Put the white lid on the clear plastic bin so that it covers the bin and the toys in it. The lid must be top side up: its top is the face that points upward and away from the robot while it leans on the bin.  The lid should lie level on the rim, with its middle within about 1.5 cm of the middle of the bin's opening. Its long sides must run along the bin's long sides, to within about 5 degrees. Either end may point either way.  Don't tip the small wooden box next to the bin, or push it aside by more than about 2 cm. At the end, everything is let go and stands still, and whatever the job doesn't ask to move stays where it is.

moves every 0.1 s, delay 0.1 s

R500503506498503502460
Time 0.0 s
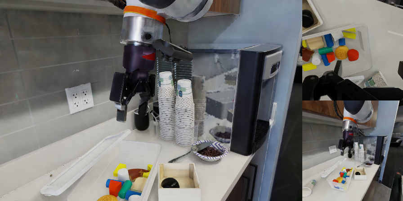C519 R485549355485598485456480412089e599453312

R501505512495505504460
R501510522491510508460
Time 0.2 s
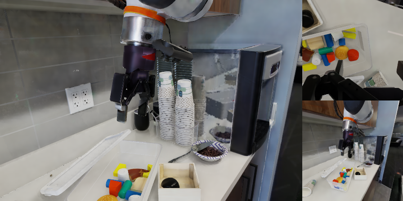C519 R485549355484598485455479413081e599453312

R502514531488514511467
R503518536487516513476
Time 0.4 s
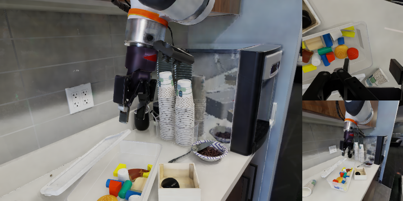C519 R485550359478595480450471418057e599453314

R504519538487517513485
R503520538488517513495
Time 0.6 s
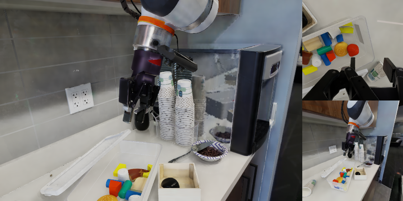C519 R485553364470592475445462425042e598453316

R501519537488517513500
R500519536488518513500
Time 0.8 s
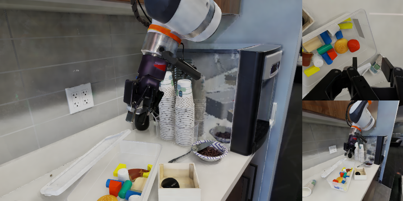C519 R485556370462588472442453433042e596453318

R499520537489518513500
R498521537489519513500
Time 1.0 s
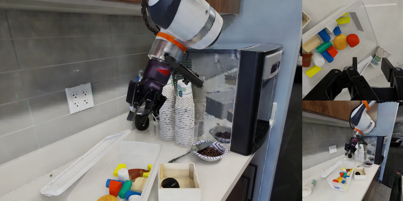C519 R485558373455584471440447440042e595453320

R498522537490519513500
R497523537490519512500
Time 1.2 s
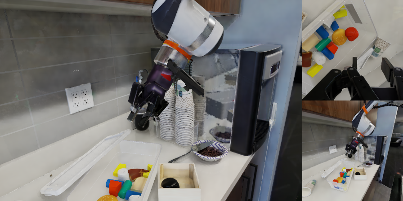C519 R484561380444578470438438453042e592454323

R496523537491520511500
R495524536491520511500
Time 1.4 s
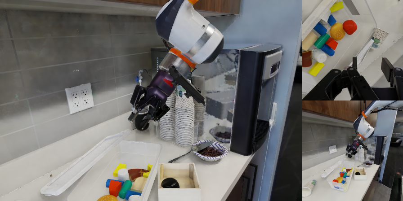C519 R484565385437572472437431463042e589454326

R493524536492521511500
R491525537492521511500
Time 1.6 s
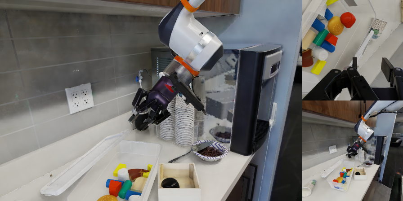C519 R483568389430567476438426474042e586455328

R489525537493521510500
R486526538493522509500
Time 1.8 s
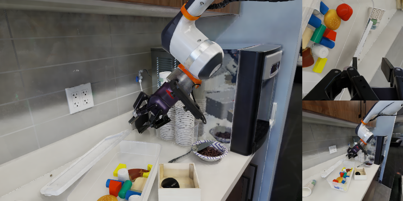C519 R482571392425563479440423481042e583456330

R484528537494523508500
R483528534495522507500
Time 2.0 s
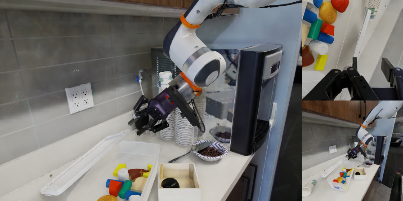C519 R479576398419558488443418494042e579458334

R483527530497520505500
R484523525498517504500
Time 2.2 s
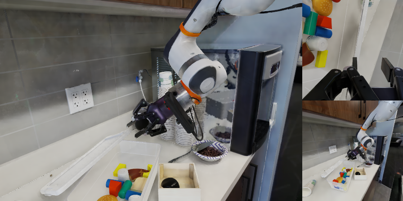C519 R477580402416554495445416503042e575460337

R484519520499514503500
R486515516499511502500
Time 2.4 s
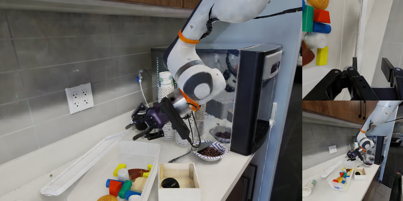C519 R476582404415553500447415507042e572461338

R488512513500509501500
R490510511500508500500
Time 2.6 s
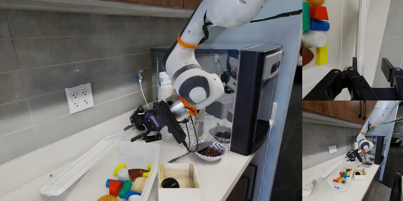C519 R474585406414552504449415512042e569463340

R491508509501507500500
R492508508501507500500
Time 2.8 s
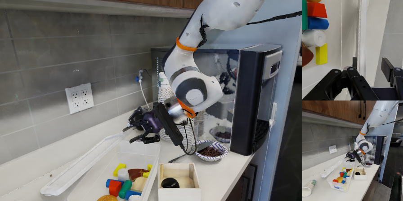C519 R473586407414551507450415513042e568463340

R492508508501506500500
R493508507500506500500
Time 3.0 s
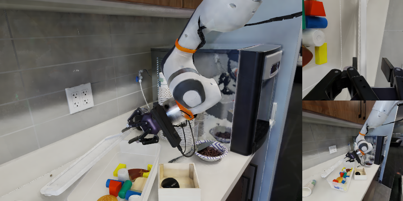C519 R471587407414551510451414516042e567464341

R495506506500504499500
R496504505501503499500
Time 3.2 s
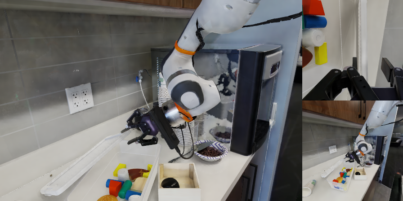C519 R471588408414551511451414517042e566465341

R497501505
R498500504
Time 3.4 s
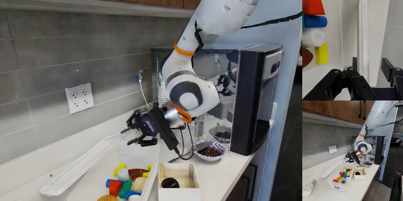C519 R471589408415551511451414517042e565465341

R499500503
R499500503
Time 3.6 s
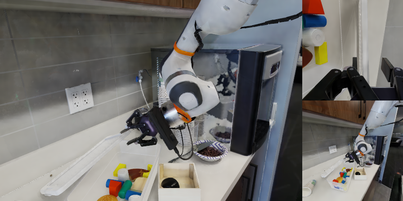C519 R470589408415551512451414517042e565465341

R499500502
hold
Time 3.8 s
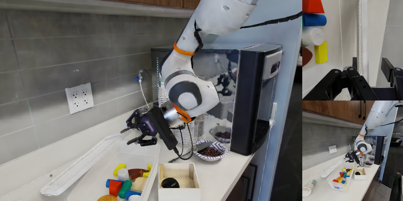C519 R470589409415551513451414517042e565465341

hold
hold
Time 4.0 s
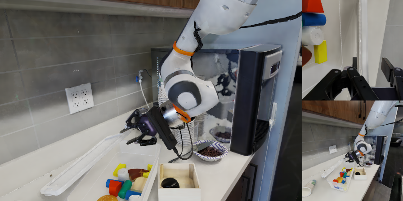C519 R470588409415551513451415517042e565465341

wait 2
R491506502
R484510503
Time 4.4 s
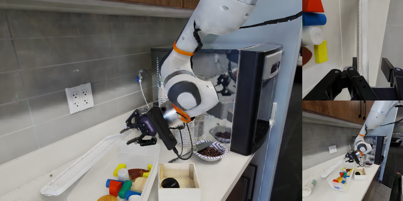C519 R470589409415551513451414517042e565465341

R480513503500499500500
R483513502
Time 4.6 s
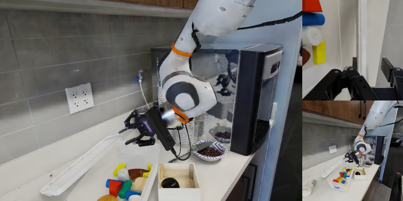C519 R468589409415551513451414517042e564466342

R485512502
R487509503
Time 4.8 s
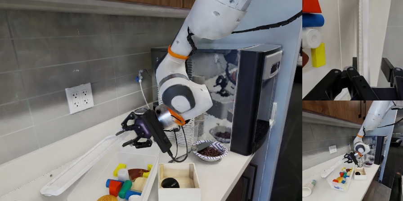C519 R465592409415551513451414517042e561468343

R488507503
R489506502
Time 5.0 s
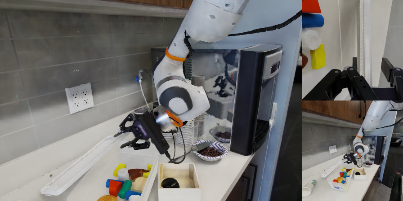C519 R464593410415551513451414517042e560469344

R489506502
R490506501
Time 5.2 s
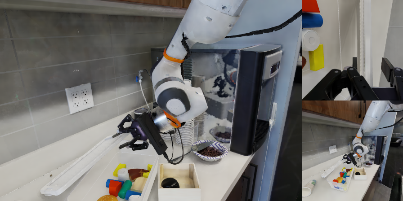C519 R462594410415551513451414517042e559470344

R490506501
R492505501
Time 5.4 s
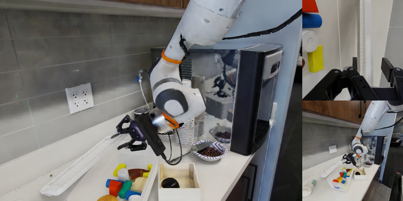C519 R461594410415551513451414517042e557471345

R495503501
R497502501
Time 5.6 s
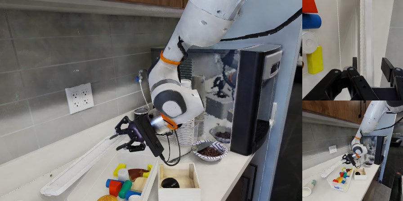C519 R459595410415551512451414517042e556472345

hold
hold
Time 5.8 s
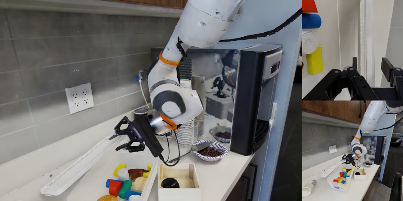C519 R459596410415551513451414517042e556472345

hold
hold
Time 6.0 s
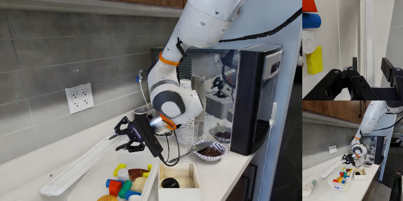C519 R459596410415551513451414517042e556472345

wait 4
R501500501500500500460
R501500501500500500460
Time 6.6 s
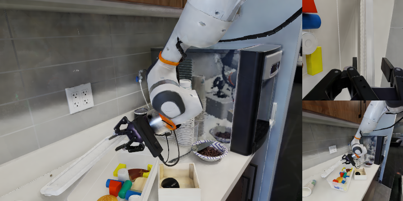C519 R459596410415551512451415516039e556472345

R501500501500500500461
R500500500500500500471
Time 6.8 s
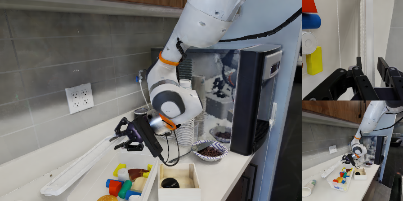C519 R459596410415551513451415516025e556472345

R500500500500500500480
R500500500500500500485
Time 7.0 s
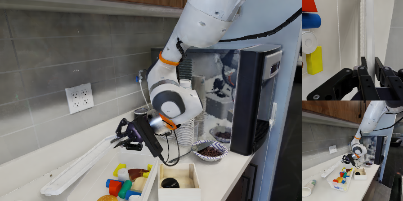C519 R459596410415551513451415516015e556472345

R500500500500500500485
R500500500500500500485
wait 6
R501490499500499501490
R503481498501497502490
R511466494501494505490
R519452490501490508490
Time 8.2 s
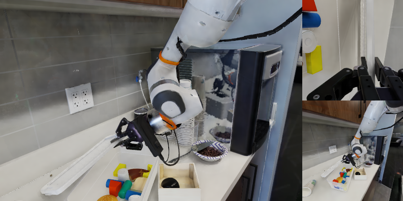C519 R459595411415551512451414515015e557472345

R531447482500487512490
R542448475500485515490
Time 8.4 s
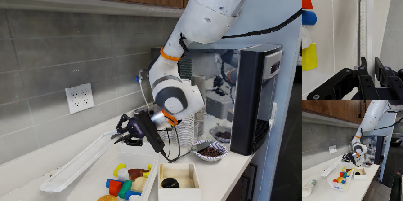C519 R460590411413549509452413511015e559470344

R549457469499484516490
R552466465498484516490
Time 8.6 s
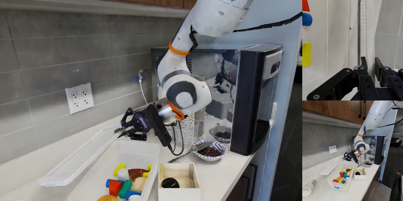C519 R467582409409542502459409507013e566466343

R541475468498487513487
R539483467499487512489
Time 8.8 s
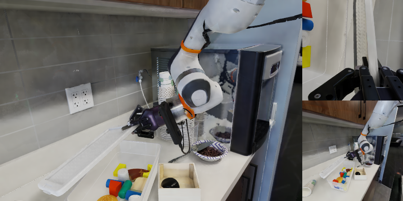C519 R472580407407537497463407506011e569464343

R536488467499487512489
R534491468499487511489
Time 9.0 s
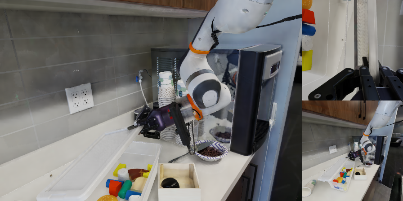C519 R477579403406533492467406504011e571464344

R530496474499490510490
R524500478499492508490
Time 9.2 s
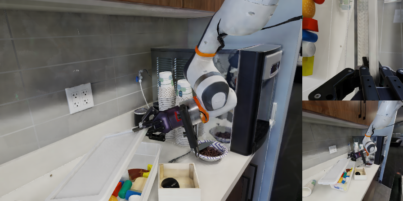C519 R482579399405528486472404502011e573464345

R519504481499494507490
R515505483499494505490
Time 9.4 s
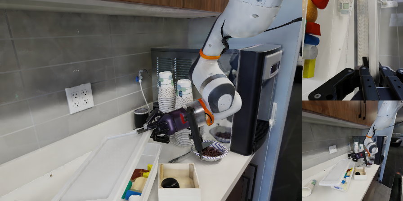C519 R485581397405526484474403501011e573464347

R513504486499495505490
R511502488499495505490
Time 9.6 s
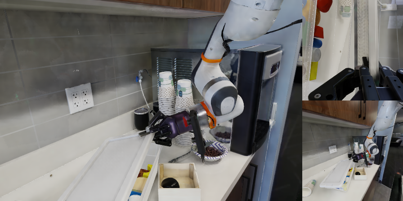C519 R486582396405525483475403501011e573465348

R511501488499495504490
R512502488499495504490
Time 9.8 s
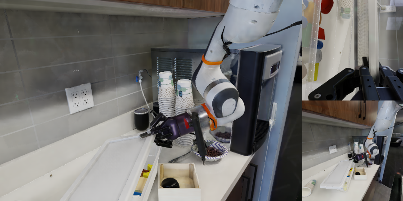C519 R487583395405523481476403500011e572465349

R512502488499496504490
R511502489499496503490
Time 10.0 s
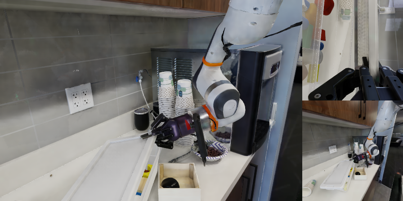C519 R487584395405523481477403500011e572466349

R510501489499496503490
R509499490499497502490
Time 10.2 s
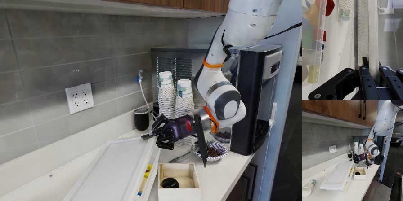C519 R488584395404522480478403500011e571466350

R508498490499497502490
R507498490499497502490
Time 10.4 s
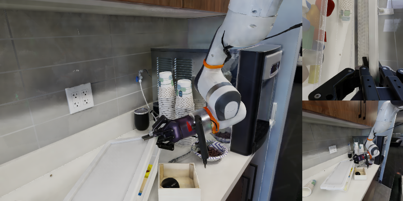C519 R488584395404522480478402500011e571467350

R507498490499497502490
R506498492499498502490
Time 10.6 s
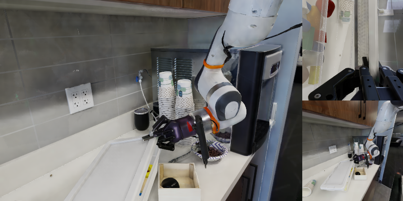C519 R489584394405521479478402500011e572467351

R504498495
R501497498
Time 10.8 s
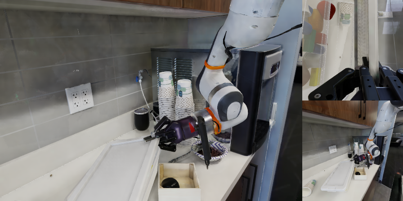C519 R490585393405521478479402500011e572467351

R498496499
R497496500
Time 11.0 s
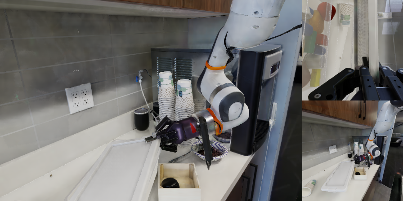C519 R491585392405520478479402500011e572467351

R498497501
R498497502
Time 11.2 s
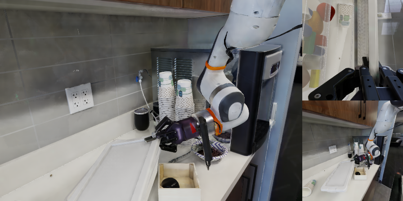C519 R490584392405520477480402501011e572467351

R499498502
R499498502
R499498502
R499498502
R499498502
R499498501
hold
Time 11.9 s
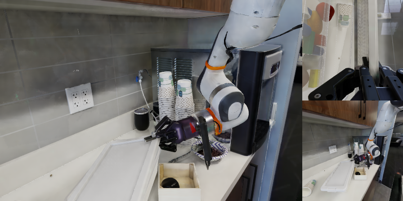C519 R490584392405520477480402500011e572467351

hold
hold
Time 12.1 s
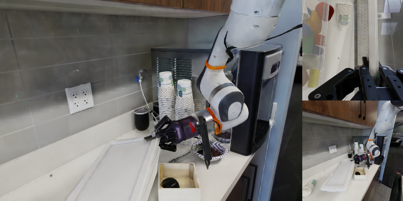C519 R490584392405519477480402500011e572466351

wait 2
R493492507500502498490
R486483513500503497490
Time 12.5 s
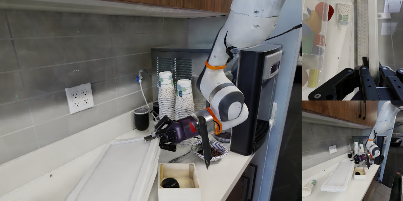C519 R490583392404519478480402500011e573466351

R477480522500507493490
R470480527501509491490
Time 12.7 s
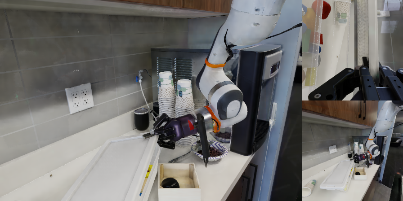C519 R487580396404520480479402502011e573465349

R470484524501509490490
R467490523501510489490
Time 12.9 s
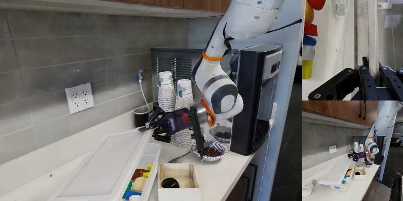C519 R483577400404524485475403502011e574463346

R466496525500511488490
R470500522500510490490
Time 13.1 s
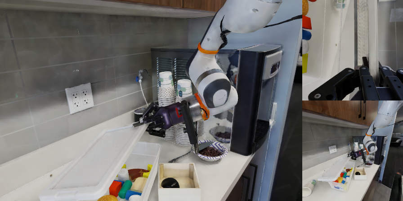C519 R479575403405528489472404503011e574463344

R468505523500511489490
R466510526500513488490
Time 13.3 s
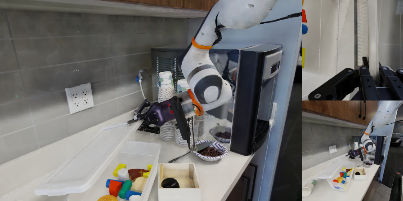C519 R474574407406533496467406506011e573462342

R471512522500511489490
R467520522500511488490
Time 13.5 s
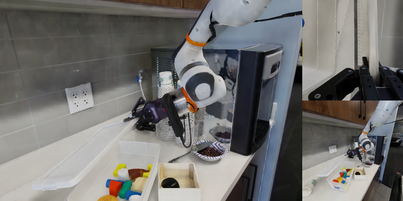C519 R471574410407537501463407508011e572462342

R467527523501511488490
R470529521501510489490
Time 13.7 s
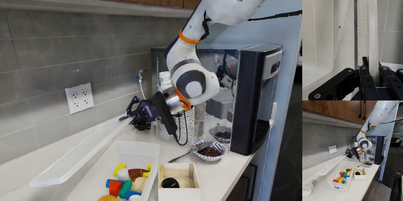C519 R467574413409541506460409510011e570463341

R475534516501508490490
R481536513500506492490
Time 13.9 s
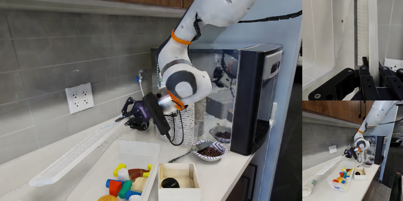C519 R462578415412546512456411513011e566465342

R485536511501505493490
R488533509501504494490
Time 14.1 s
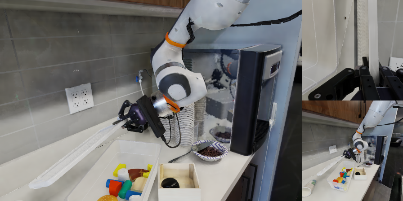C519 R461580416413547514454412515011e563467343

R489529507502503494490
R491525505503502494490
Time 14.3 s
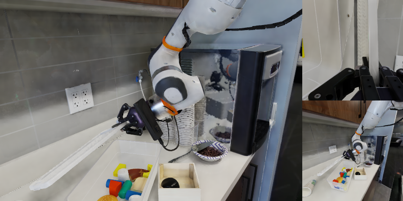C519 R460585418414549516453413518011e561469344

R491522504503501494490
R493518503503500495490
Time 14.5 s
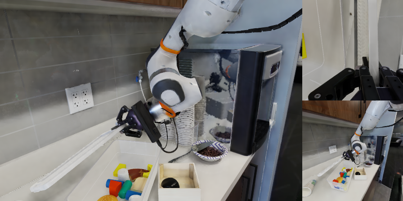C519 R459586418415550517453414518011e559470345

R494517503503499496490
R496518502503499497490
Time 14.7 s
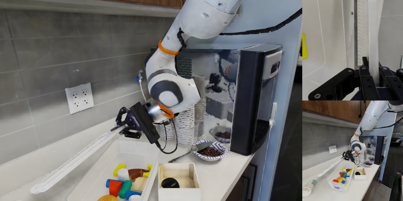C519 R458587418416551517452414518011e558471345

R497520502503499497490
R497518501503499497490
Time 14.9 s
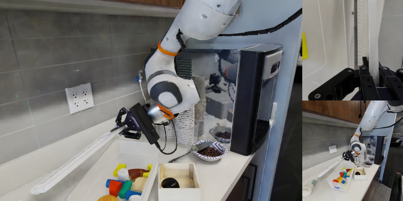C519 R458589419416551517452414519011e558471346

R497515501504499497490
R496512501504499497490
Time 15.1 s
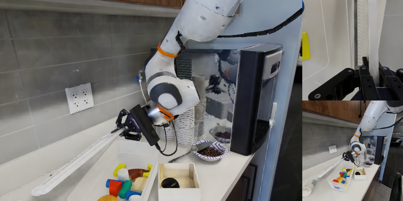C519 R458590419416551517452415519011e557472346

R496510501504499497490
R496509500503498497490
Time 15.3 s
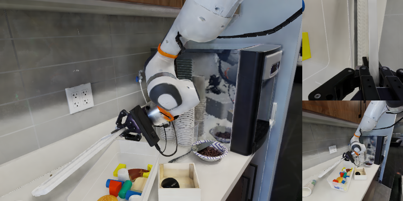C519 R458590419416551518452415519011e557472346

R496510500503498497490
R497510500503499497490
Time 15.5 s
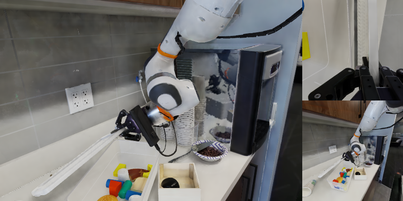C519 R458590419416551517451415518011e557472346

R499508501502499498490
R500504502
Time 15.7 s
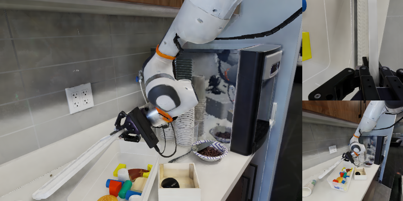C519 R457592418417553517450415516011e556473346

R501501502
R502499502
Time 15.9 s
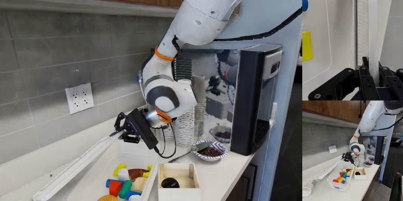C519 R457593418417553517450415516011e555473346

R502500501
hold
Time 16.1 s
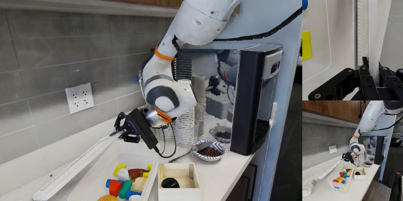C519 R457592419417553518449415516011e555473346

hold
hold
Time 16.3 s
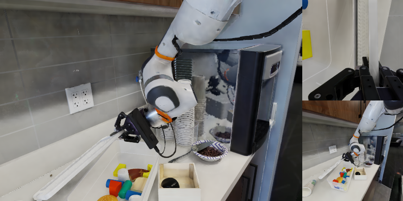C519 R457592419417553518449415516011e555473346

hold
R501500499500500500540
R501500499500500500540
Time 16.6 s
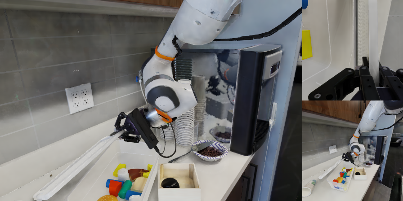C519 R457592419417553518449415516011e555473346

R501500499500500500540
R500500498500500500540
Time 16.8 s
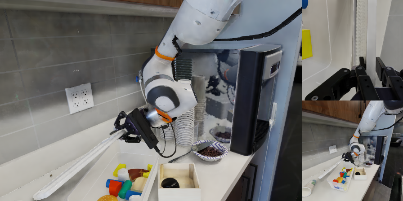C519 R457592419417553518449415516025e555473346

R500500498500500500538
R500500498500500500529
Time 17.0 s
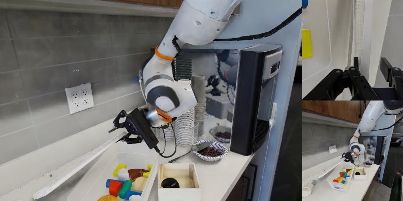C519 R457593419417553518449415516043e555473346

R500500498500500500520
R501500499500500500511
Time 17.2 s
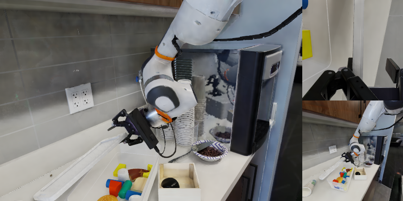C519 R457593419417553518449415516065e555473346

hold
hold
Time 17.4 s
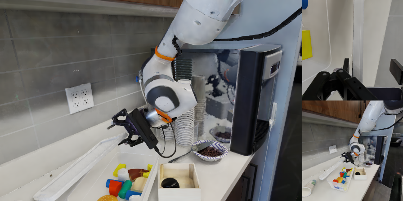C519 R457593419417553518449415516067e555473346

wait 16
R504498488499499501500
R508497478498498501500
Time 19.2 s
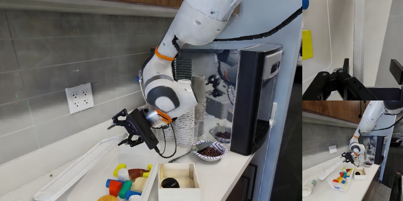C519 R458593419417553518449415516067e555473346

R508497477
R504497473498497502500
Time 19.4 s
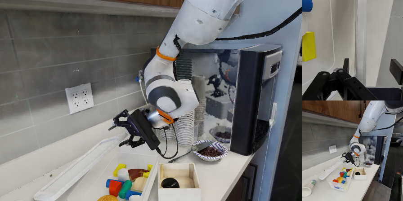C519 R459593417417554517449416516067e556472346

R500498473498497502500
R498500473498497502500
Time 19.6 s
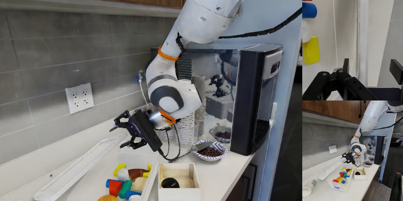C519 R460593414417554516449416516067e557471344

R498501477498497502500
R495502481498498502500
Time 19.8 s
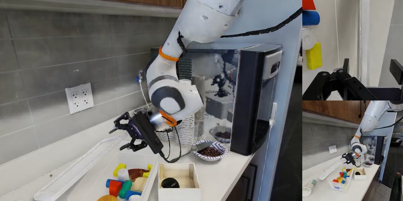C519 R460593409417554514449416516067e558470343

R493502486499498502500
R492503489
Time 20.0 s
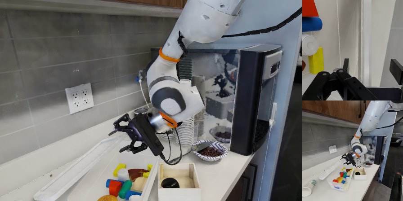C519 R460594407417553514449416517067e558470343

R491503490
R490505490499498502500
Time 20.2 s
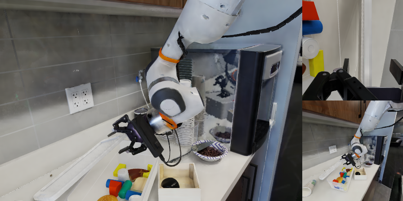C519 R460594406416553514449416516067e558470343

R490506490498498502500
R491506493
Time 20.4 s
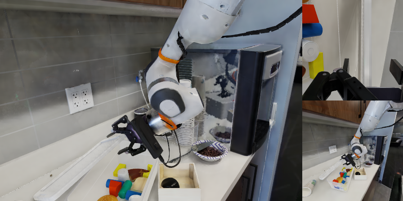C519 R459594405416553513449415516067e558470343

R492506496
R493505497
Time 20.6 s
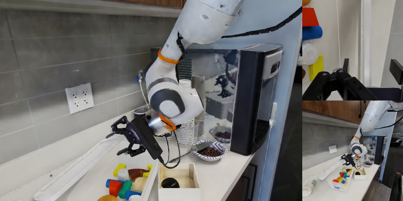C519 R459594404416553512449415516067e557470342

R494505498
R494505498
R494505498
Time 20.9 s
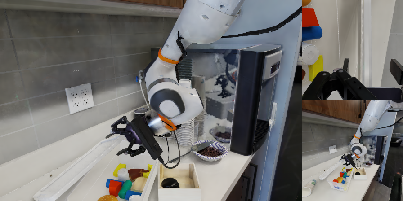C519 R458594404416553512450415516067e557470343

R494505498
R495504500
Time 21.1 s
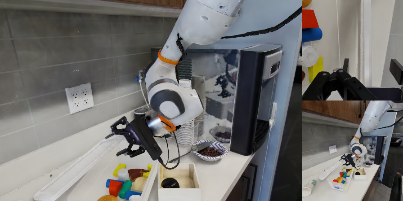C519 R458595404416552512450415516067e557470343

R496502501
R497500503
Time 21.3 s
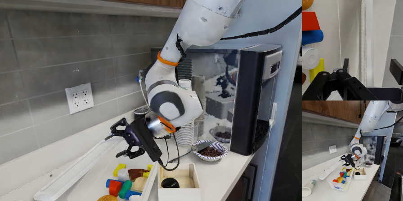C519 R458596403415552511450415517067e557471343

R498499503
R499499502
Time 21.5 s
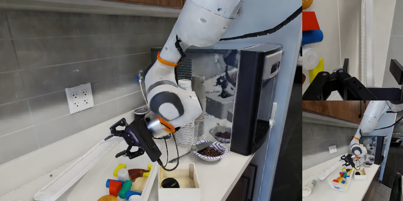C519 R457596403415552511450415517067e556471343

hold
hold
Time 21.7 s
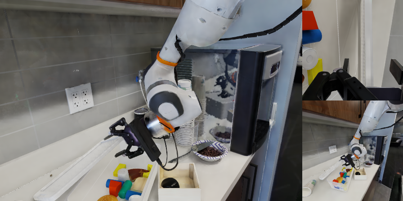C519 R457595404415552511450415517067e556471343

hold
hold
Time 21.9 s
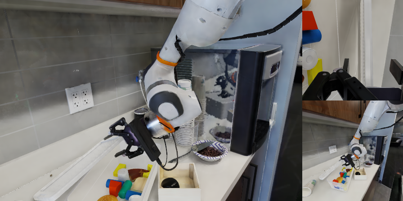C519 R457595404415552511450415517067e556471343

R501501500500500499460
R501501500500500499460
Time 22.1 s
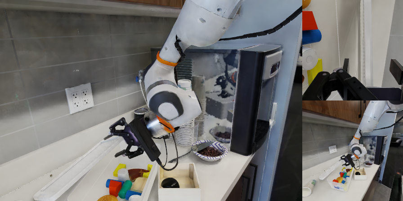C519 R457595404415552511450415517066e556471343

R501501500500500499460
R501501500500500499460
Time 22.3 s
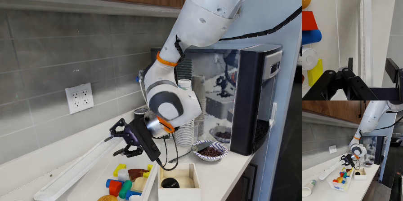C519 R457595404415552511450415517050e556471343

R501500500500500499460
R501500500501500499464
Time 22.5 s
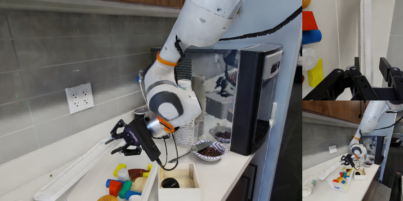C519 R457595404415552511450415517026e556471343

R501500500501500499473
R500500500501500500483
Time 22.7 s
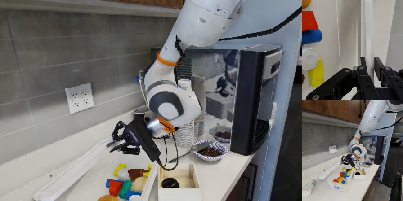C519 R457596404415552511450415517015e556471343

R500500500501500500485
R500500500501500500485
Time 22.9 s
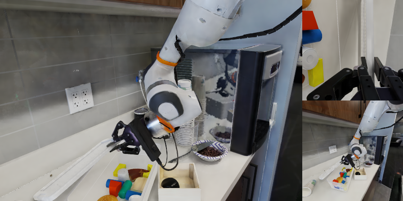C519 R457596404415552511450415517015e556471343

R500500500500500500485
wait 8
R502491499501499501490
R503482499502497502490
R512467497502494505490
R521453494502491508490
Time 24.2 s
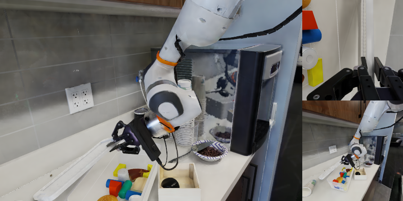C519 R457595404415552511450415516015e557471343

R534448490501488512490
R545448485500486515490
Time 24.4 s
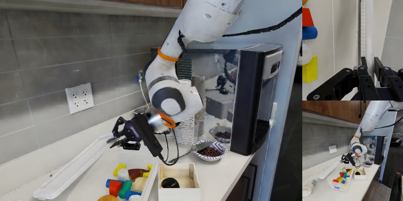C519 R458590404414550508451414512015e560469342

R553457479499485516490
R556466475498484516490
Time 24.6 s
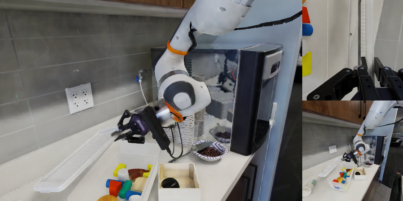C519 R465582404410543501457410507015e566465342

R545475476498487513490
R543483475498487513490
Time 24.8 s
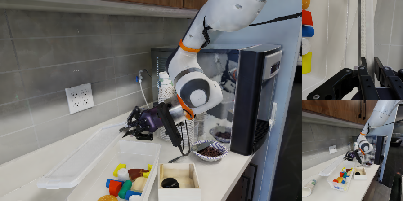C519 R471580402408539497461408505015e570463342

R539488474498487513490
R537491475498488512490
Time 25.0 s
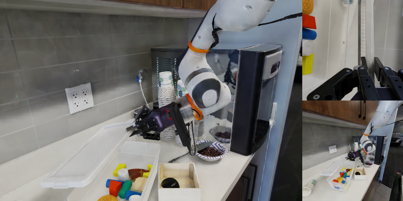C519 R477579399406533489466406503015e573462343

R533497479498490510490
R526502483499492509490
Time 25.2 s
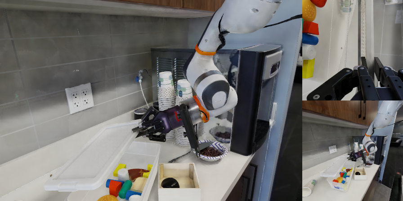C519 R481579398406530486469405502015e574462344

R520505485499494507490
R515506487498495506490
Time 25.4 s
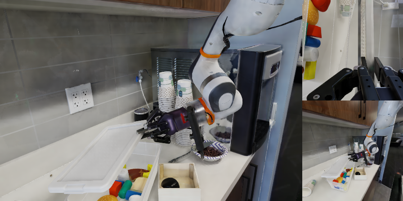C519 R485580396405528483472404501015e574463345

R513504488498495505490
R512501489498496505490
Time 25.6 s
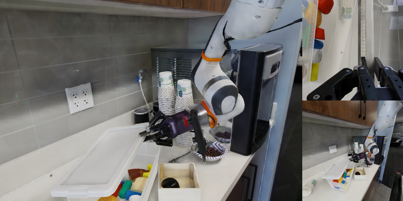C519 R486582395405527482473404500015e574464347

R512500491498496505490
R512499491498496506490
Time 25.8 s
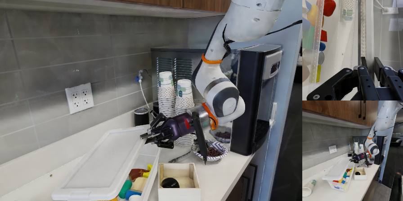C519 R487584394405526481474404500015e573465348

R513499491498496506490
R511498493499497505490
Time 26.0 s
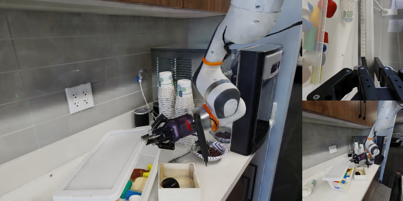C519 R488584394405525480474403500015e573465349

R509497494499498504490
R507494494498498504490
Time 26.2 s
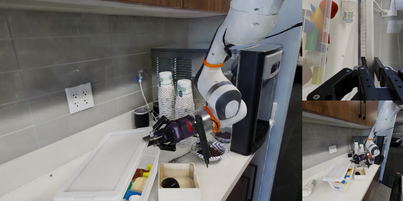C519 R489585393405524479475403500015e572466350

R506492494498498504490
R506492494498498504490
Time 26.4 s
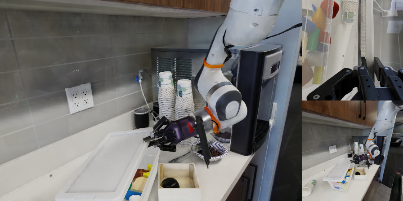C519 R489586393405525479475403500015e572466350

R506492494498498504490
R506493495498498503490
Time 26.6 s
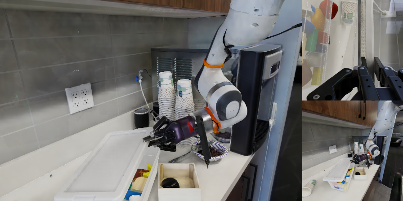C519 R489585393405523478476403500015e572466350

R505496497
R502498498
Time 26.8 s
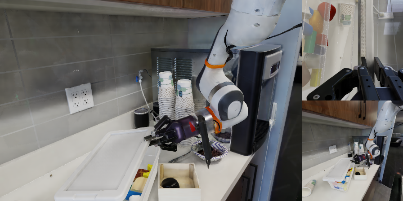C519 R491584392405521477478402501015e573466351

hold
hold
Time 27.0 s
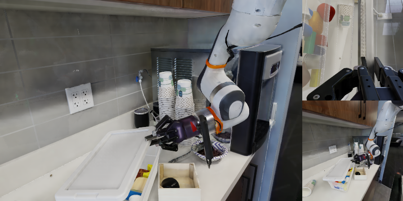C519 R491584392405521477478402501015e573466351

hold
hold
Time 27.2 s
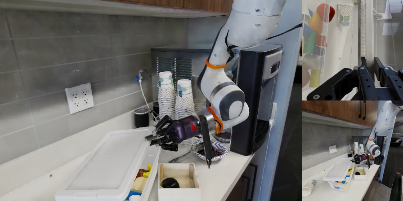C519 R491584392405521477479402501015e573466351

R501508499
R503516498499500499490
R503517499
R502515500
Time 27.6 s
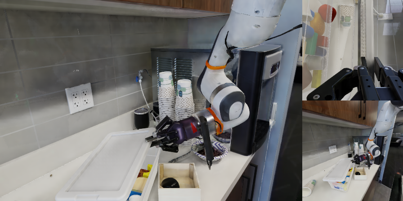C519 R491585391405521476478402502015e572467351

R501511502
R500507504
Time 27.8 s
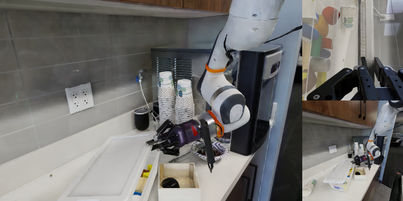C519 R492588390405522476477403502015e571468352

R500504507
R500502510
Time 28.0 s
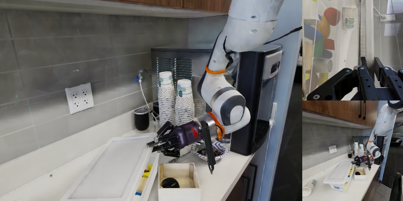C519 R492589390405522476477403502015e571468353

R500501512
R500501513
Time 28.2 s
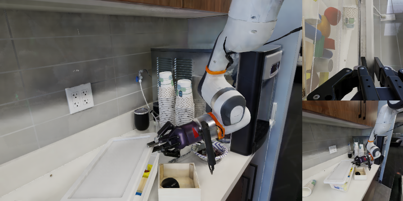C519 R493589391405521476477403502015e571468353

R501502513
R501502512
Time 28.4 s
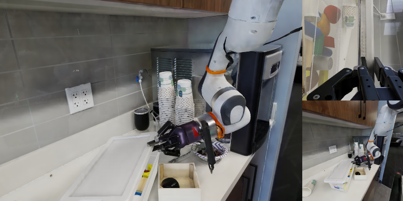C519 R493589392405521477478403502015e571468354

R503503510
R505503507499500501490
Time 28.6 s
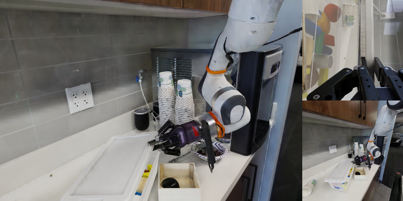C519 R493589393405521477478403502015e571469354

R506503505
R507504504
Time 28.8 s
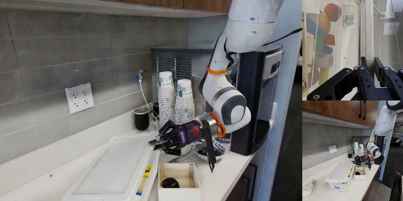C519 R494589393405521477478402502015e571469355

R508504503499500500490
R508503502499500500490
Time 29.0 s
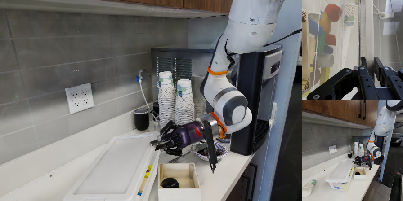C519 R495589393405520477478402503015e571469355

R506502502
R504502502
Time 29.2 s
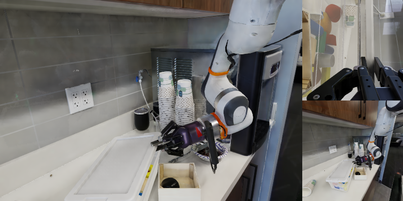C519 R496590393405520476478402504015e571470356

R503501502
R503501502
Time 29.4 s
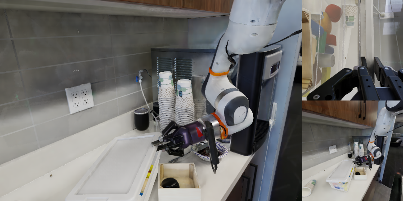C519 R496590394405520476478402504015e571470356

R503501502
R503501502
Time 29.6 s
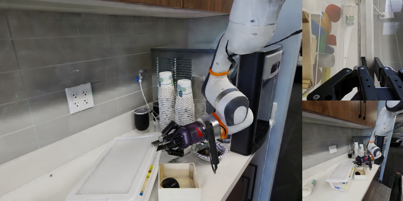C519 R496590394405520476478402504015e571470356

R502501502
R502501502
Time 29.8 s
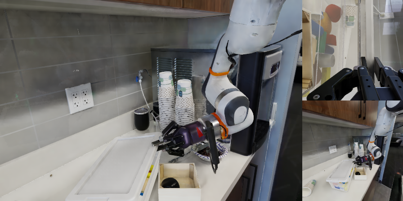C519 R497590394405520476478402504015e571470356

hold
hold
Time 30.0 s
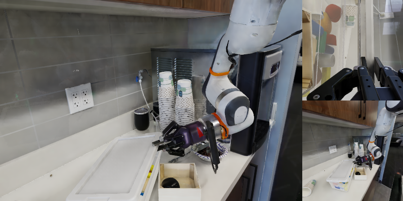C519 R497590394405520476478402504015e572470356

hold
hold
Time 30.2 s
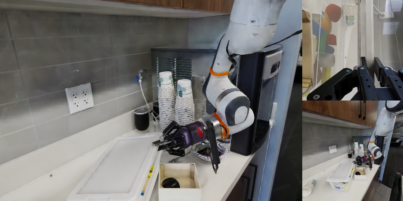C519 R497590394405520476478402504015e572470356

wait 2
R506496499500500500540
R513492497500500500540
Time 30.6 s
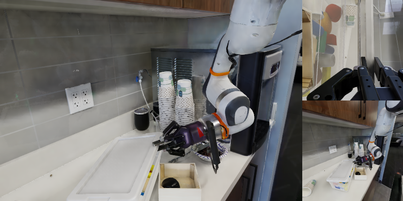C519 R497590394405520476478402504016e572470356

R524487494500500500540
R532481491500500501540
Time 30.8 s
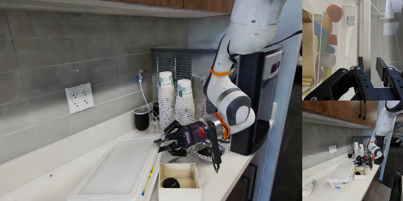C519 R500590394405521476478403504034e573469356

R531470485500501501537
R527460482500501501528
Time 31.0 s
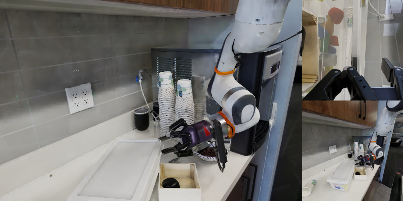C519 R504589393405520475478403504047e574468356

R517450476500501500519
R509443472500501500510
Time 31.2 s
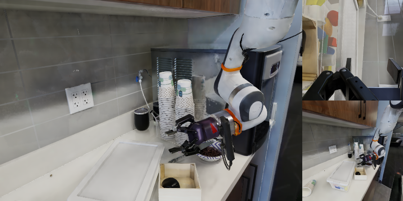C519 R508585392405520475479402504065e578465353

R504456478
R502472484
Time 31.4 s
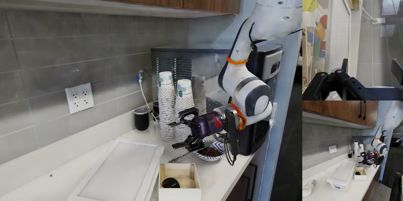C519 R509575388405518474481402504071e584461346

R501487490500502498500
R501497493499502497500
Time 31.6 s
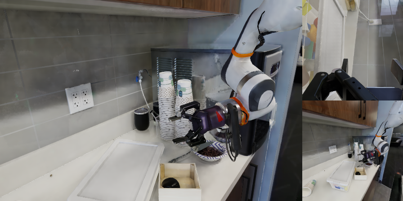C519 R509572387405517475481402503071e587459342

R500501495499502497500
R500501497499502497500
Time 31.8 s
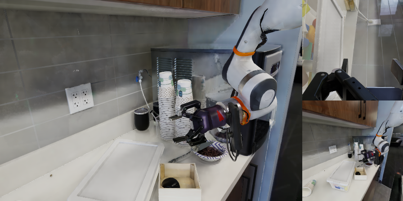C519 R510572386405518475481402504071e588458341

R499499497
R498497498
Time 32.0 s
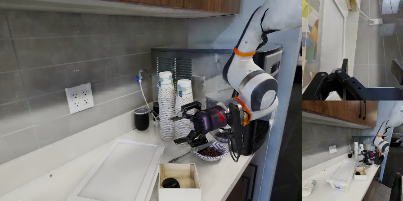C519 R510573386405519476480402504071e588458341

R497497499
R497498500
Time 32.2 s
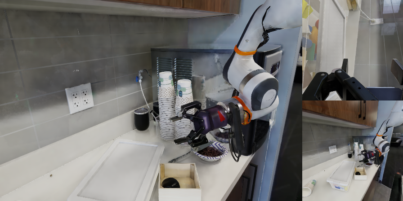C519 R510572385405520476479402505071e589457339

R498500501
R499501502
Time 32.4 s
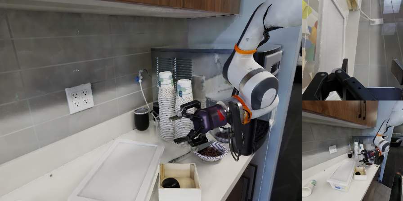C519 R510572385405520476479402505071e589457339

R500502502
R500502501
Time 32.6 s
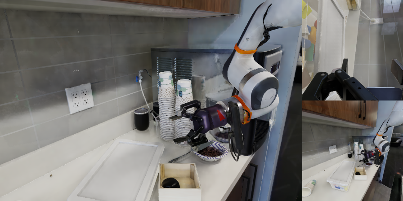C519 R510572385405520476479402505071e589457339

R500502501
R500502501
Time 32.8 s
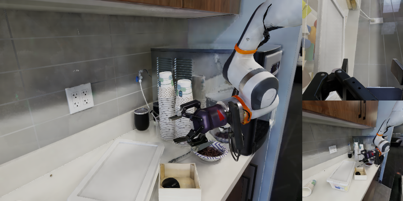C519 R510572385405520477479402505071e589457339

R500502501
R500502501
R500502501
R500502501
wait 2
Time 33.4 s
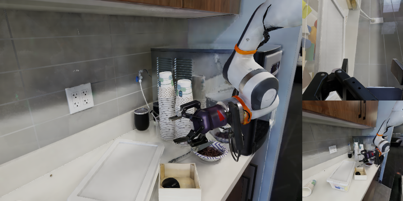C519 R510572385405520477479402505071e589457339

hold
hold
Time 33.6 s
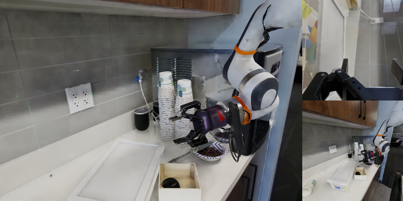C519 R510572385405520477478403505071e589457339

hold
hold
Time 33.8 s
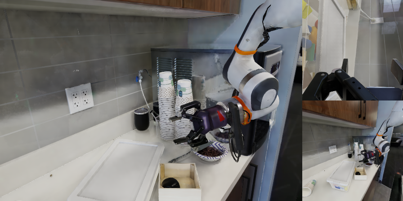C519 R510572385405520477478402505071e589457339

hold
hold
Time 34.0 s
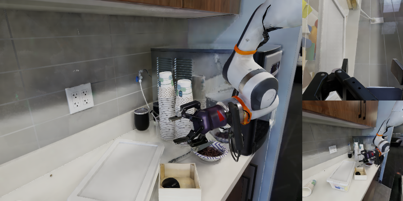C519 R510572386405520477479402505071e589457339

hold
hold
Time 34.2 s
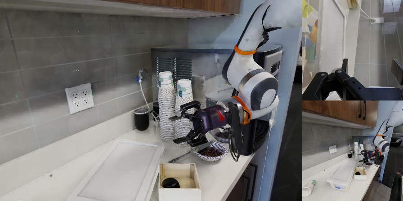C519 R510572386405520477478402505071e589457339

hold
hold
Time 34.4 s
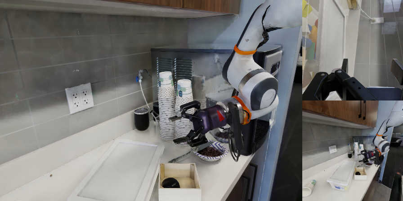C519 R510572386405520477478402505071e588457339

hold
hold
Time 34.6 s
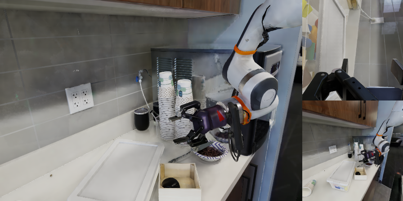C519 R510572386405520477478402505071e588457339

done
